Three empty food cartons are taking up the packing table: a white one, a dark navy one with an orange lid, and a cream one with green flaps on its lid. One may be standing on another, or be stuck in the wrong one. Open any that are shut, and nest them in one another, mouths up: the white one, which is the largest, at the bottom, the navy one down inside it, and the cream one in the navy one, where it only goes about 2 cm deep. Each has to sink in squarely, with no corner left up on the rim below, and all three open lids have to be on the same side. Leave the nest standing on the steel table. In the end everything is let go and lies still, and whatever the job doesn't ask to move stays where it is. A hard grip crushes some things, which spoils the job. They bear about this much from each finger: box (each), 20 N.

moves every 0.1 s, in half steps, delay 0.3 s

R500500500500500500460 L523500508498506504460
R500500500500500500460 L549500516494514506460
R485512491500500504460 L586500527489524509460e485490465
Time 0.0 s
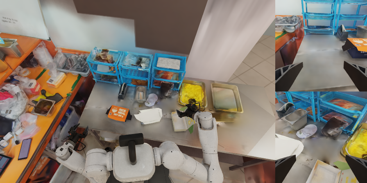C556 R583771388462561570588499548089e603757269 L380802366526527592596498473090e431794267

R469526482501500508460e486504469 L610502534487530515461e473486458
R444546468503502514460e470512448 L622506533485534517473
R429562457501502518473 L622504535485532515488
R417566452500500522492 L622498537487532515500e448488496
R419564452502502520500 L621496539487534515500e433484505
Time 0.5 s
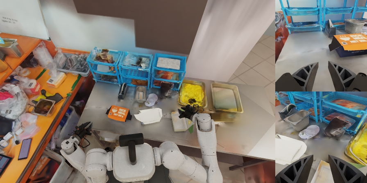C556 R578776385460558571588503547009e599759264 L401803373541539582589503454019e427793264

R419566452500502520500 L622502533485536517500
R419564452500502522500e444504442 L618498537487534517500
R421564452502502522500 L617492539489534517500
R420566450500502520500 L619492541489534515500e437480585
R423562454498502520500 L617494541489534515500e440474600
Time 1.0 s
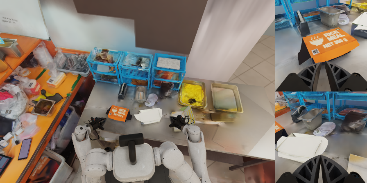C556 R557792374451548573587518547000e586763249 L432804382556556562572505431018e415790270

R427558456500502520500 L613498541489534517500
R448544468501502514500 L613492543489532517500
R468530477497502510500 L615490545489532515500
R487512491 L617488545491534515500e511452639
R496506498 L619488545489532515500e525440640
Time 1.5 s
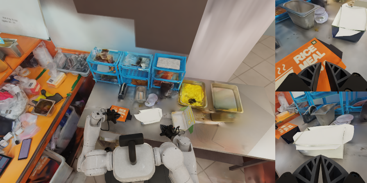C556 R540806363445538574583530546000e575763239 L462805391562570536548502412018e407785295

L609492544491530515500
L607498542491530513500
L576502532493520510500
L551502520496512506500e526456552
L521502510498506502500e502472526
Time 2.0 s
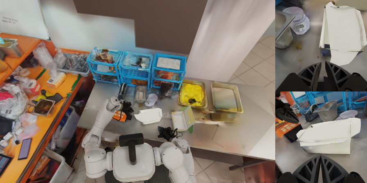C556 R538807362444538574583532546000e573763238 L490806400559580510522496403018e413774324

L502500506
hold
hold
hold
R501514510 L510510505
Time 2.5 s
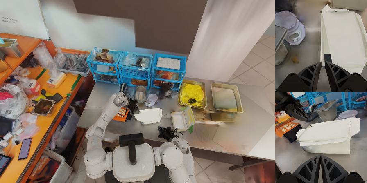C556 R538807362445538574583532546000e573764239 L497806403557582505517495402018e419768334

R501526518 L519522509
R498546532502496500500 L531534508502502500500
R497560544 L536540507e521500508
R495548546 L532542500e519498507
R492526548 L526536500
R491510545 L520524500
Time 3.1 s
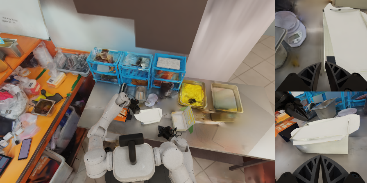C556 R538816368444537574583532547000e574769244 L501812405558582506516496401018e423769334

R491504543 L516516497
R494502532 L506508498
R496502520 L504504498
R497502508
hold
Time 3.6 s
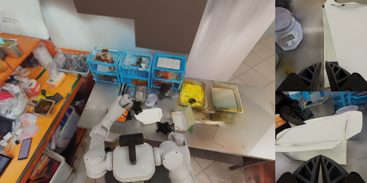C556 R536819379444537574582532547000e576777254 L505817405557582506516495401018e426769335

hold
hold
L500502500500500502487
L500502500500500502487
L500498500500500500495
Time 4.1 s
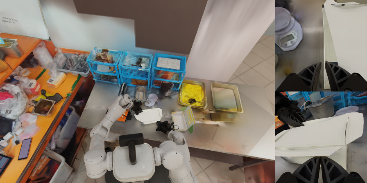C556 R536820380444537574582532547000e576778256 L506818405557582506516495401018e426769335

hold
hold
hold
hold
hold
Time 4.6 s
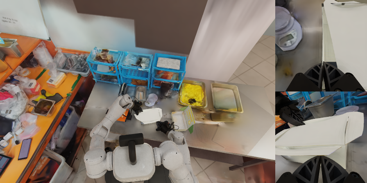C556 R536820380444537574582532547000e576778256 L506818405557582505516496401004e426769335

R500492500
R500484500
R502472502498498500500
R502466502
R502458504
R502458502
R501458510
R499456516
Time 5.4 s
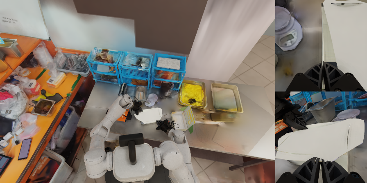C556 R535813381443538573582532548000e578778257 L505818405557582506516496401004e426769335

R496450524
R496448528 Le494490506
R498450532 Le494490506
R498454532
R498466524
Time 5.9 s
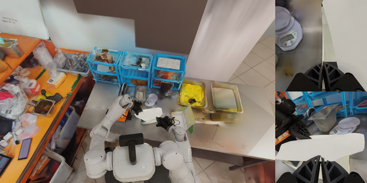C556 R534802385443539572582533547000e579779260 L506818405558582505516495401003e426769335

R499478516
R499490508
R500496504
hold
hold
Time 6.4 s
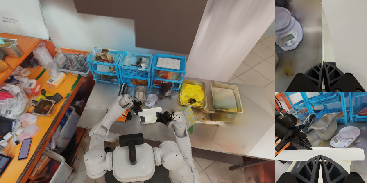C556 R534795390443538573582532548000e579781265 L505818405557582506516496401003e425768335

hold
L500502500500500500508
L500502500500500500508
L500500500500500500506
hold
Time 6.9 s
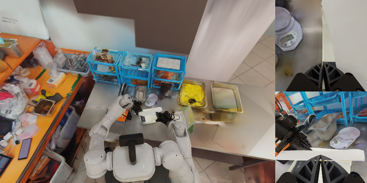C556 R534795390443538573582532548000e579782266 L506818405557582506516496401005e425768335

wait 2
L488484501
L478468500
L459442515509516511500
L444426528520530522500
L434418525530538530500
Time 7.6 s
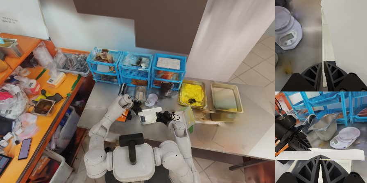C556 R534795390443538573582532548000e579782266 L503815404557582505516495401011e423765337

L433424507531544534500
L434426471533548535500e431416509
L434426441533546535500e414416493
L443444426533548537500
L464462423533548537500
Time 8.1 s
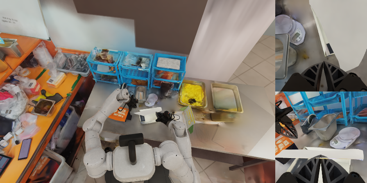C556 R534795390443538573582532548000e579782266 L489798404537592507478516404011e414751341

L502502416531548534500
L530532416531548534500e503458512
L545546411529550534500e526452526
L543540415531552536500
L550540450531550536500
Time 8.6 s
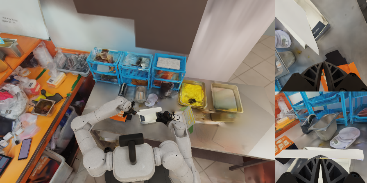C556 R534795390443538573582532548000e579782266 L484794384513596524435527429011e404738341

L556542482529550534500
L557540514528548532500e601450540
L556538530528546532500e604444532
L538520533522532526500
L527514520515520515500
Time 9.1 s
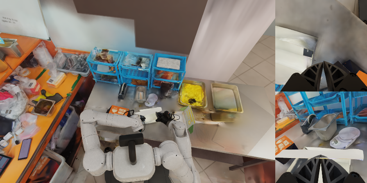C556 R534795390443538573582532548000e579782266 L496806374501589546406516471011e418730348

L513506509508510507500
L506502500e516480501
L502498502e510480501
L502496504
L502498502
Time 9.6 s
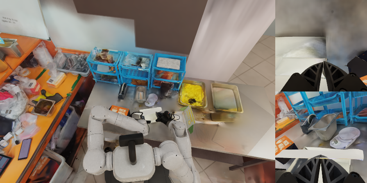C556 R534795390443538573582532548000e579782266 L502810378498583556401506488011e431724352

hold
hold
L497506508500498500513
L493514514500498498513
L493530519500498498507
L492538523e510502501
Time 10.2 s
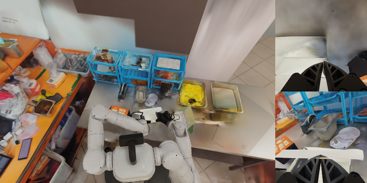C556 R534795390443538573582532548000e579782266 L502809380498582557401505488016e433723352

L493536517e514496501
L497516514
L500508506
L500504502
hold
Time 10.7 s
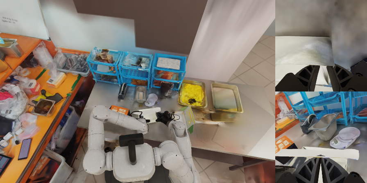C556 R534795390443538573582532548000e579782266 L501816384498582557401506487023e433724352

hold
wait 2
L498502498498500500482
L500502498498500500482
L500500500500500500491
hold
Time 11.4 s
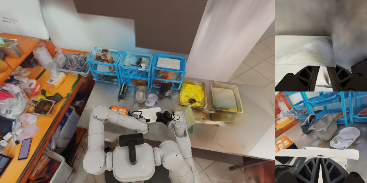C556 R534795390443538573582532548000e579782266 L501816384498583556401506488014e434724352

hold
hold
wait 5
L504486494500500500523
L507472488500500500523
L508458479500500500514
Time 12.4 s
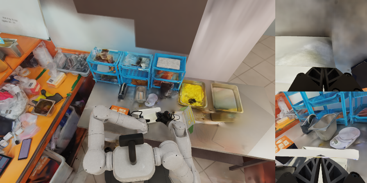C556 R534795390443538573582532548000e579782266 L501817384498583556401506487001e434723352

L502452470
L490460473e496454496
L478472478e488452493
L470486494
L472500502
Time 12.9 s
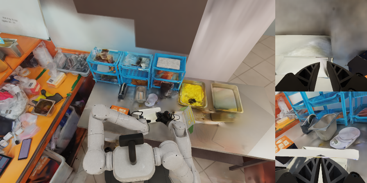C556 R534795390443538573582532548000e579782266 L501808378498583556401506487023e433719352

L481516511
L491524515
L496534520e508510503
L496542524e510516503
L496538524
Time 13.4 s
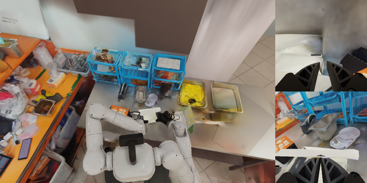C556 R534795390443538573582532548000e579782266 L497808379498583556401506488023e431715351

L496534520
L499520510
L498510502
hold
hold
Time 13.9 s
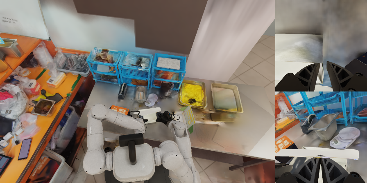C556 R534795390443538573582532548000e579782266 L496816384498583556401506487023e432718352

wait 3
L500500500500500500482
L500500500500500500482
L500500500500500500491
hold
hold
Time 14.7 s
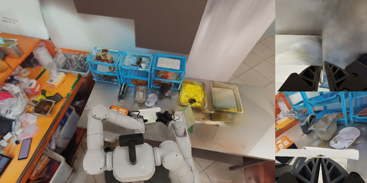C556 R534795390443538573582532548000e579782266 L496816384498583556401506487003e432719352

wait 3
R499492510498502498500
R496484520496504496500
R491468535494506494500
R488462547491506491500
R488460557491502491500e523508598
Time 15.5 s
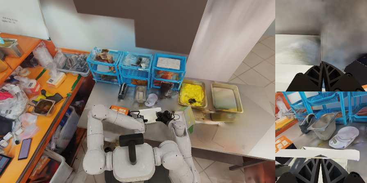C556 R534794392445540573583532545000e580783271 L496816384498583556401506487003e432719352

R487468561491498491500e546484604
R491484562489498489500
R489488561489500489500
R492498558489498489500e549448592
R494504556489498489500e538448587
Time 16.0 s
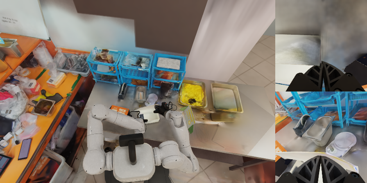C556 R531787406450552570587530540000e584783291 L496816384498583556401506487003e432719352

R499508542491500491500
R496504528494500494500
R497504512e511482519
Re512484505
hold
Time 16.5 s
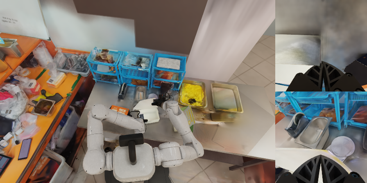C556 R530787417454561564589527538000e592774309 L496816384498583556401506487003e432719352

hold
hold
R500500500500500500524 L500500500500500500509
R500500500500500500524 L500500500500500500509
R500500500500500500517 L500500500500500500506
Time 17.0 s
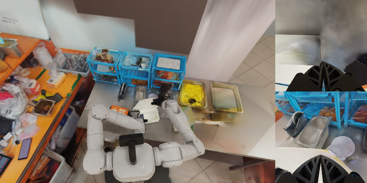C556 R530787418454562564589527538000e593773311 L496816384498583556401506487003e432719352

hold
hold
hold
hold
R506496480 L501486490
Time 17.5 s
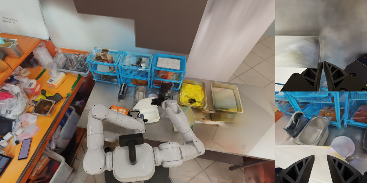C556 R530787418454562564589527538024e594772310 L496816384498583556401506487011e432718352

R511490459 L502472480
R533496438496504496500e548460445 L494454471502500496500
R552506428493508489500e559440434 L484446469502498494500
R573524431486512479500 L451464480510488477500
R581534438482514477500 L424484494517480459500
R585538442482514477500e534446454 L398502492515476457500
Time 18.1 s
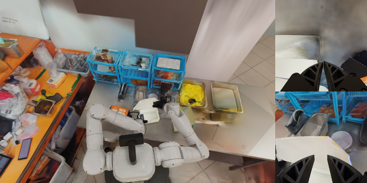C556 R536787407458565564591525534024e599767302 L495809379499582557401508487011e425716349

R582538444482516477500e535440459 L396506492513476457500
R586538444482516473500 L394508492513476457500e338572393
R582538444482514475500 L390508492513474457500e342584362
R576536446484514479500e515464467 L389514488511472455500
R572534447483514481500e516456471 L386514489511472455500
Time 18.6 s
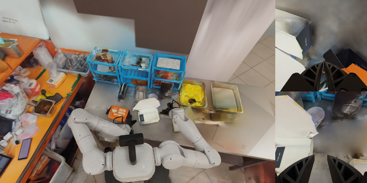C556 R558797392484581556598508517024e607756290 L475806379519567572416548477011e397720334

R555524462487510483500 L390514490511474459500
R534514476493506489500 L392514492511474463500e453524354
R513506487e510470499 L420510496508480473500e476514400
R500502494e514462503 L440514493503484484500
L474506496502494494500
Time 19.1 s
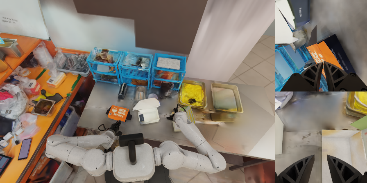C556 R574804382503589546600494506024e610749284 L451806378528547584448581472011e372732302

L490504499
hold
hold
hold
hold
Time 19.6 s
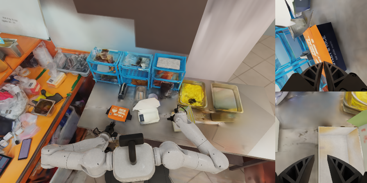C556 R574805381503589546600494506024e611745284 L444808377525544586455584470011e370734291

hold
L501508512500500498488
L502520522500500498488
L507536537
L512544547
L515528543
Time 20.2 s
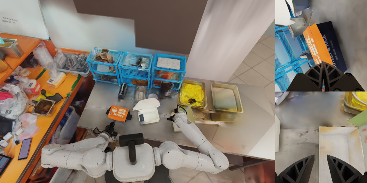C556 R574805381503589546600494506024e611745284 L444810379525543587456585471000e370735294

L514512533
L510498525e504510506
L506490521e500506498
L505480512
L503476508
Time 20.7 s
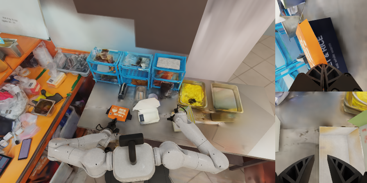C556 R574805381503589546600494506024e611745284 L447815389526543586455585471000e373739302

L505466512
L505464516
L506456525
L510452529
L511442535498500500500
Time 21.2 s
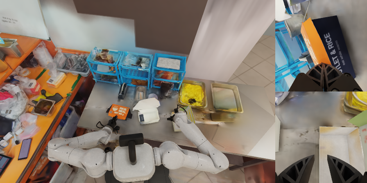C556 R574805381503589546600494506024e611745284 L448810392526544586455584470000e373738302

L515438539
L517438545486502505500e504482520
L519446546471502508500e511478537
L518446556465500511500
L520454560459500515500
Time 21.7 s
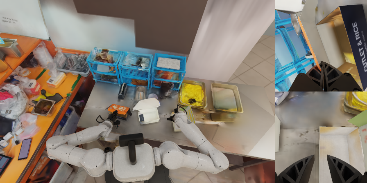C556 R574805381503589546600494506024e611745284 L450799400525551582454581464000e374733307

L523458566457502515500
L523464568457502513500
L521476566459500513500
L523486562459500513500
L521494544469500510500e577494568
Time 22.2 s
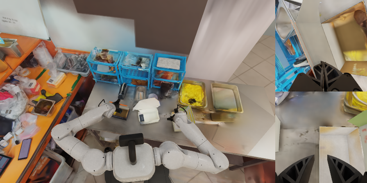C556 R574805381503589546600494506024e611745284 L453792413517583554445553435000e384726324

L516494531483500507500e557502542
L501496486492500503500
L490490453
L481502430487494489500
L476518420473486480500
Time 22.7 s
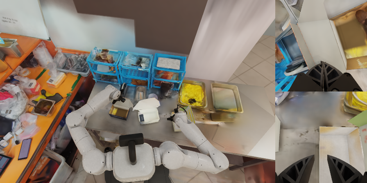C556 R574805381503589546600494506024e611745284 L456790421509594533442532425000e397723338

L472538422462478475500
L478546426458476471500
L477548434460476473500
L477548436460478473500
L483536455471484480500
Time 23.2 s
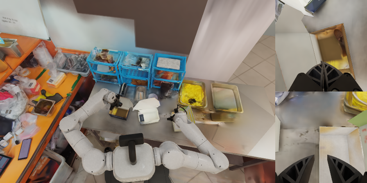C556 R574805381503589546600494506024e611745284 L452795402523596512458521412000e390726332

L486524471483488489500
L497510486492496495500
L498504496
hold
hold
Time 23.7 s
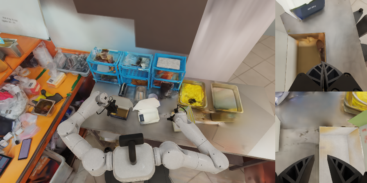C556 R574805381503589546600494506024e611745284 L449803392537593495471507404000e386731327

hold
L500500498498500500524
L500500498498500500524
L500498500500500500517
hold
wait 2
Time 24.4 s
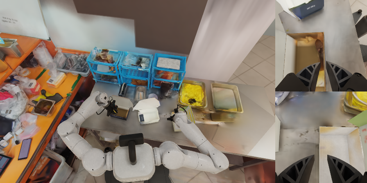C556 R574805381503589546600494506024e611745284 L448803392537593495471506404023e386732327

hold
L504520500500498498500
L508542499498494498500
L506558496
L502564496
L498550498
L498534496
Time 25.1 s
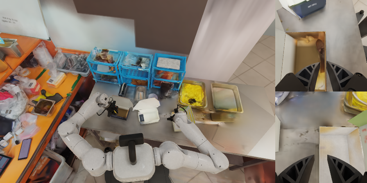C556 R574805381503589546600494506024e611745284 L450809392538592495474506404023e386734327

L500516500
L500508500
L498504500
L498504500
L498504500
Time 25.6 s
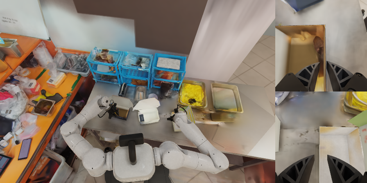C556 R574805381503589546600494506024e611745284 L450816392538592495474506404023e387737328

hold
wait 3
L500500500500500500482
L500500500500500500482
L500500500500500500491
hold
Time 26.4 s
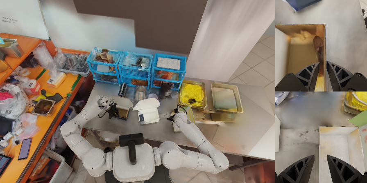C556 R574805381503589546600494506024e611745284 L450816392538592495474506404014e388737328

hold
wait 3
L500486500
L500472500
L502460502
L504454502
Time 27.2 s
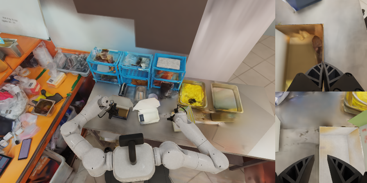C556 R574805381503589546600494506024e611745284 L449816392538592495474505404002e387736328

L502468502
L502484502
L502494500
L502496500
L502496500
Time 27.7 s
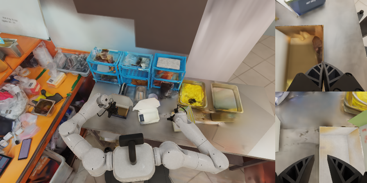C556 R574805381503589546600494506024e611745284 L449809392538593495474505404001e387734328

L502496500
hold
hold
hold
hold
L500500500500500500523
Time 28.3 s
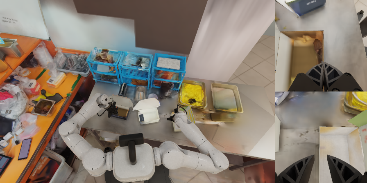C556 R574805381503589546600494506024e611745284 L449809392538592495474505404001e387734328

L500500500500500500523
L500500500500500500514
hold
hold
hold
hold
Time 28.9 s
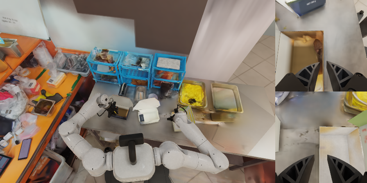C556 R574805381503589546600494506024e611745284 L449809392538592495474505404023e387734328

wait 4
L500510500
L500518502
L498532504502500500500
L498544504
L496538500
L498526498
L498514500
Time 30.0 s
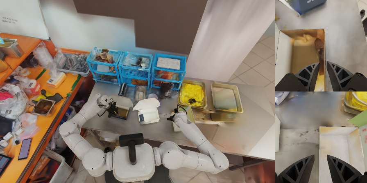C556 R574805381503589546600494506024e611745284 L449813393538592496474507404023e387735328

L498508498
L498506500
L498504500
L498504500
L498504500
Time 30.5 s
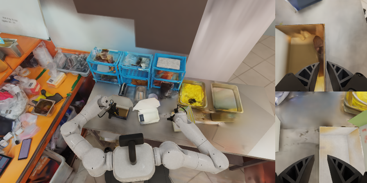C556 R574805381503589546600494506024e611745284 L449816393538592496474507404023e388737328

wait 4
L500502500502500502481
L500500500502500502481
L502498498500500500491
hold
hold
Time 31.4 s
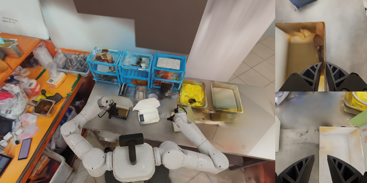C556 R574805381503589546600494506024e611745284 L449817393537593496473507404002e388737328

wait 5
L500486500
L500472500
L502462502
L502458502
L500474502
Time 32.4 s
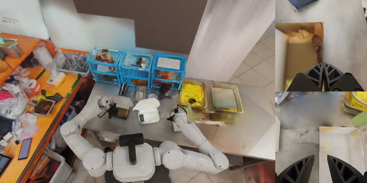C556 R574805381503589546600494506024e611745284 L449814392537593496474506404002e387736328

L500490504
hold
hold
L497484482
L493470463
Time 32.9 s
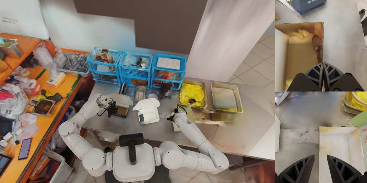C556 R574805381503589546600494506024e611745284 L449809393537593497474507404002e385733326

L487446439
L482432418500498500500
L481424412502496498500
L480424414
L488430417
L498434422502498500500
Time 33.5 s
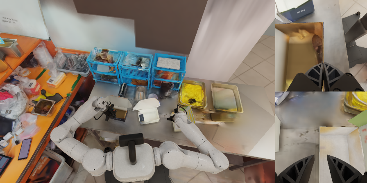C556 R574805381503589546600494506024e611745284 L446796376538593496475506403002e378729315

L539458439504488500500
L576478456506480500500
L600492457506482500500
L611498462504484500500
L615502461504484500500
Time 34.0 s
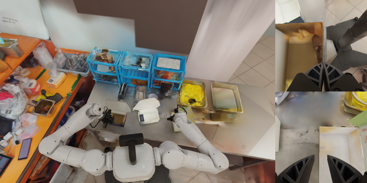C556 R574805381503589546600494506024e611745284 L452784358538593502485508401002e372725304

L615502461504484498500
L613502460504484500500
L611500470506478504500e592376605
L604512500507478509500e608404608
L594526525505480510500e618428607
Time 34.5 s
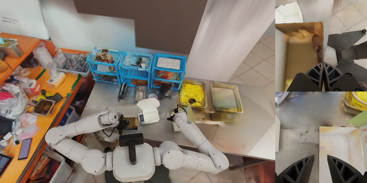C556 R574805381503589546600494506024e611745284 L480783350540591510502510401002e381720319

L577538568503488510500e609458591
L555538594504498506500
L543534600
L541536591
L529528566500498500500e554484524
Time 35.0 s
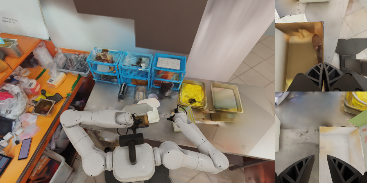C556 R574805381503589546600494506024e611745284 L500787361535592518513514402002e400706337

L519520544e543472513
L504506520
L501500510
hold
hold
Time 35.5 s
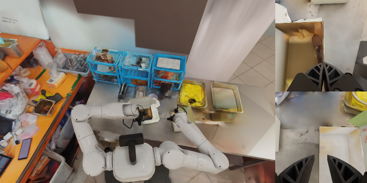C556 R574805381503589546600494506024e611745284 L506793375535592518514514402002e411705344

hold
L514504507
L529506512498498502500
L555510518e569488521
L574512524498500502500e587486523
L556514522
L541516513
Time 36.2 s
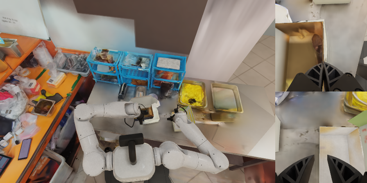C556 R574805381503589546600494506024e611745284 L512794378535592517515512402002e417705346

L520526506496500500500
L508532501e526496504
L500540502496500500500e522498502
L498540504496500502500
L498542504494500500500
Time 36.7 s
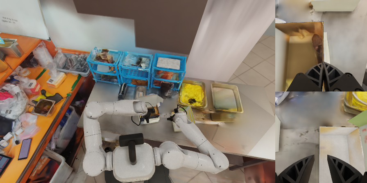C556 R574805381503589546600494506024e611745284 L522799381535593515515511402002e430706349

L500544502492500499500
L500534502494500500500
L500522500
L500512500
L500506500
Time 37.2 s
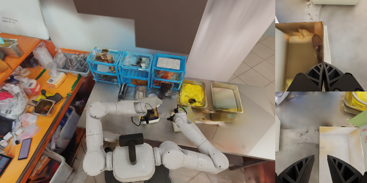C556 R574805381503589546600494506024e611745284 L521808382535593511514506401002e433708350

hold
hold
hold
R502522500 L500502500498500500509
R502544500498500502500 L500500500498500500509
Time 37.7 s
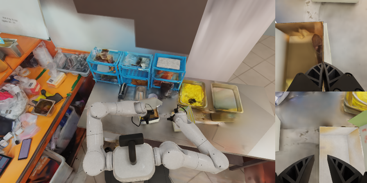C556 R574805381503589546600494506024e611745284 L521810382535593510514506401002e433709351

R502562496e509472515 L500500500500500500506
R502562496e510464521
R502548494 L500484498
R502532494 L500468498
R502516498 L488448501
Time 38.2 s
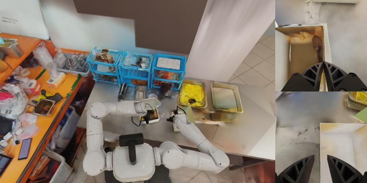C556 R574814381502589546600495506024e612743286 L521810382535593510514505401010e433709350

R500506498 L476438502
L439446505500506500500e450450476
L409462505500512500500e428456470
Re504486506 L385474509502512502500
Re504486506 L383474507502510500500
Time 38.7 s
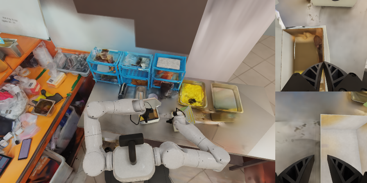C556 R574818381502589545600495506024e613740288 L516799381536593508511504401010e426703347

L381474507500510500500
L381476507500510500500e413494451
L383476507502510500500e416502449
L387476503500510498500
L391476504500510500500
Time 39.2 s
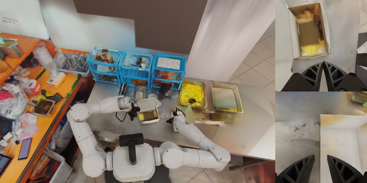C556 R574818381502589545600495506024e613739289 L487794382535594504498505400010e408695337

L393478506500508500500
L423482506500504500500e457510463
L447488508502502500500e468514475
L480492502
L492496501
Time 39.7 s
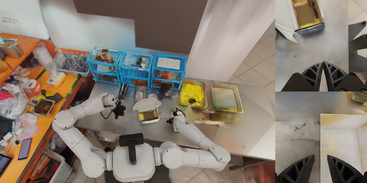C556 R574818381502589545600495506024e613739289 L461789382535594500489505401010e394695327

hold
hold
hold
R500500500500500500482
R500500500500500500482
R500500500500500500491
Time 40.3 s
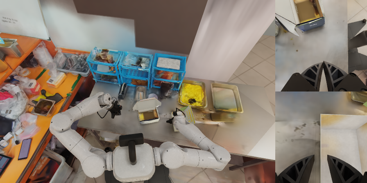C556 R574818381502589545600495506024e613739289 L459788382536593501488505401010e390696324

hold
hold
hold
hold
hold
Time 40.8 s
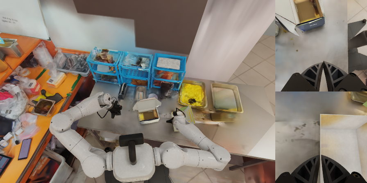C556 R574818381502589545600495506002e613739288 L459788382536593501488505401010e390696324

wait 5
R500494500
R500488500
R502474500
R502464500
R502466504
R502472504
R502484502e502490500
R502492502e502488502
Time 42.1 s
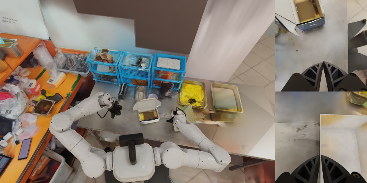C556 R574813380502590544600495506002e613739287 L459788382536593501488505401010e390696324

hold
hold
hold
R497484492502488498500
R493472481502478496500
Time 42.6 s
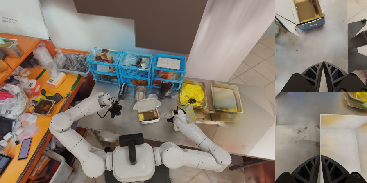C556 R574811380502590545600495506002e612739284 L459788382536593501488505401010e390696324

R493454465504466496500
R490440453504454496500e491472427
R489440455504452496500e497440440
R489444463505450492500
R481462483505452492500
R474478498505452492500
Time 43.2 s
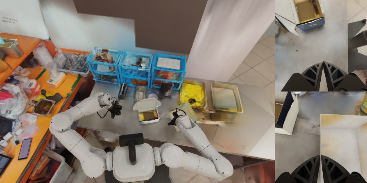C556 R570800372488588545591492541002e611736275 L459788382536593501488505401010e390696324

R465490511505450492500e511456535
R463496517505450492500e512464547
R460498519505448492500
R460498519504448494500
R460498521504450494500
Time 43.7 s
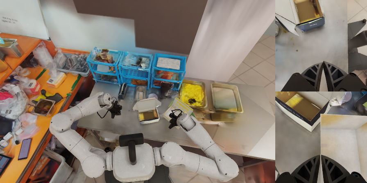C556 R562794371473588540562484577002e612726276 L459788382536593501488505401010e390696324

R460498521506450494500
R458496521506448494500
R460498521504450494500
R460496521504452494500
R462496519504454494500
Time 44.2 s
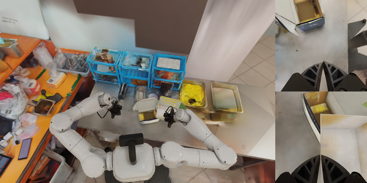C556 R550794375461588527518478596002e614725290 L459788382536593501488505401010e390696324

R473498516504468496500
R483498513504480498500
R493498508502492498500
R500498506
R502498504
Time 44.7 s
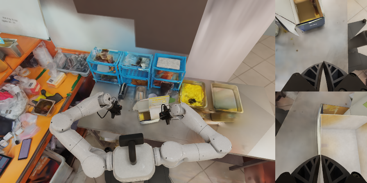C556 R542793378456589515483475595002e613727302 L459788382536593501488505401010e390696324

R502498504
R502498504
R502498504
hold
hold
hold
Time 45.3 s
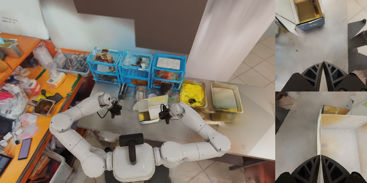C556 R542793379457589515483475595002e613727305 L459788382536593501488505401010e390696324

R472502500500500496500
R442504502502500494500
R428502499502496494500
R430506501503496492500
R427508507503498492500
R440506501
R454512504500496498500
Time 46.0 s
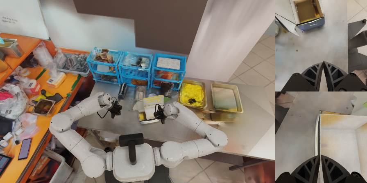C556 R531794380462591517483475595002e610728313 L459788382536593501488505401010e390696324

R463520509500498496500
R475516506
R488516499
R494522498
R492522495498500506500
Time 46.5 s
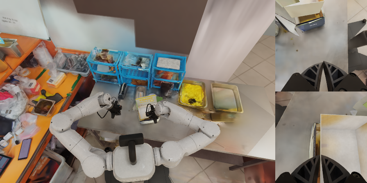C556 R519797382465592518480474595002e606730324 L459788382536593501488505401010e390696324

R492516495497500512500
R501510492497502512500
R509508487497502510500
R507504488
R504504496484500499500
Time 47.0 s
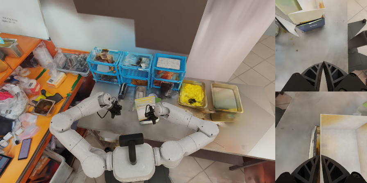C556 R517800381459590517482474595002e605731325 L459788382536593501488505401010e390696324

R500502502470500496500
R499504512478502496500
R499506510492502499500
R502510502494502500500
R502512500494500500500
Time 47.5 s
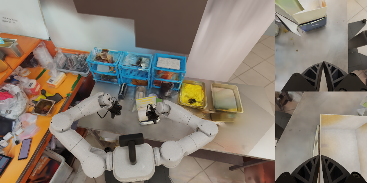C556 R518801381459591504483488598002e605732327 L459788382536593501488505401010e390696324

R500510500
R500506498
R500504496
R500504496
R500504496
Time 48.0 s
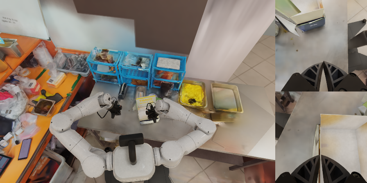C556 R519803382460592502483491598002e603732329 L459788382536593501488505401010e390696324

R500504496
hold
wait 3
R500500500498500500540
R500500500498500500540
R500500500500500500530
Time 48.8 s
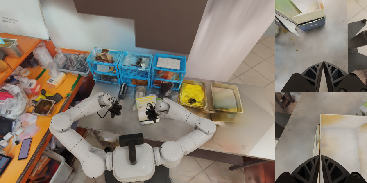C556 R519803381460591501483491598002e603732329 L459788382536593501488505401010e390696324

R498500500500500500510
hold
hold
hold
hold
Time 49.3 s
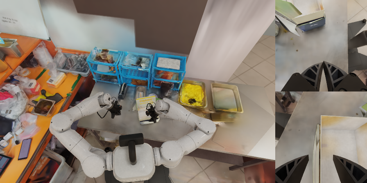C556 R519803381460591501483491598044e603732329 L459788382536593501488505401010e390696324

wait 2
R500486500
R500472500
R502448500
R506434500
R528430496
R547434490
R563438485
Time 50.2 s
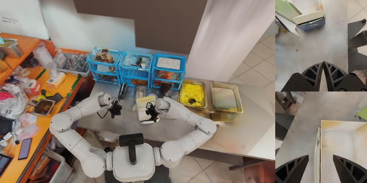C556 R519795381460592500483492598044e604730327 L459788382536593501488505401010e390696324

R570440481
R553458488
R535472495
R516488495
R508494501
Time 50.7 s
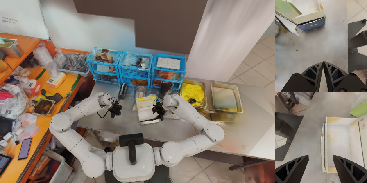C556 R533780377460591500483492598044e609726318 L459788382536593501488505401010e390696324

hold
hold
hold
hold
hold
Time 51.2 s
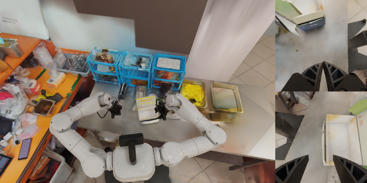C556 R534779376460591500483492598044e610726315 L459788382536593501488505401010e390696324

hold
hold
hold
hold
hold
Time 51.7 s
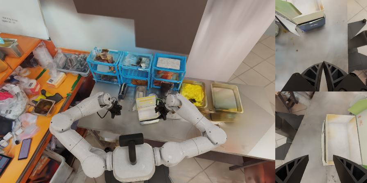C556 R535779376460592501483492598044e610726315 L459788382536593501488505401010e390696324

hold
hold
hold
hold
hold
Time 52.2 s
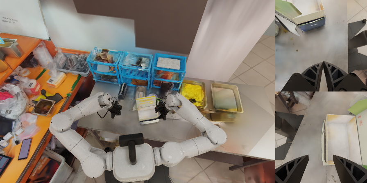C556 R535779376460592501483492598044e610726315 L459788382536593501488505401010e390696324

done
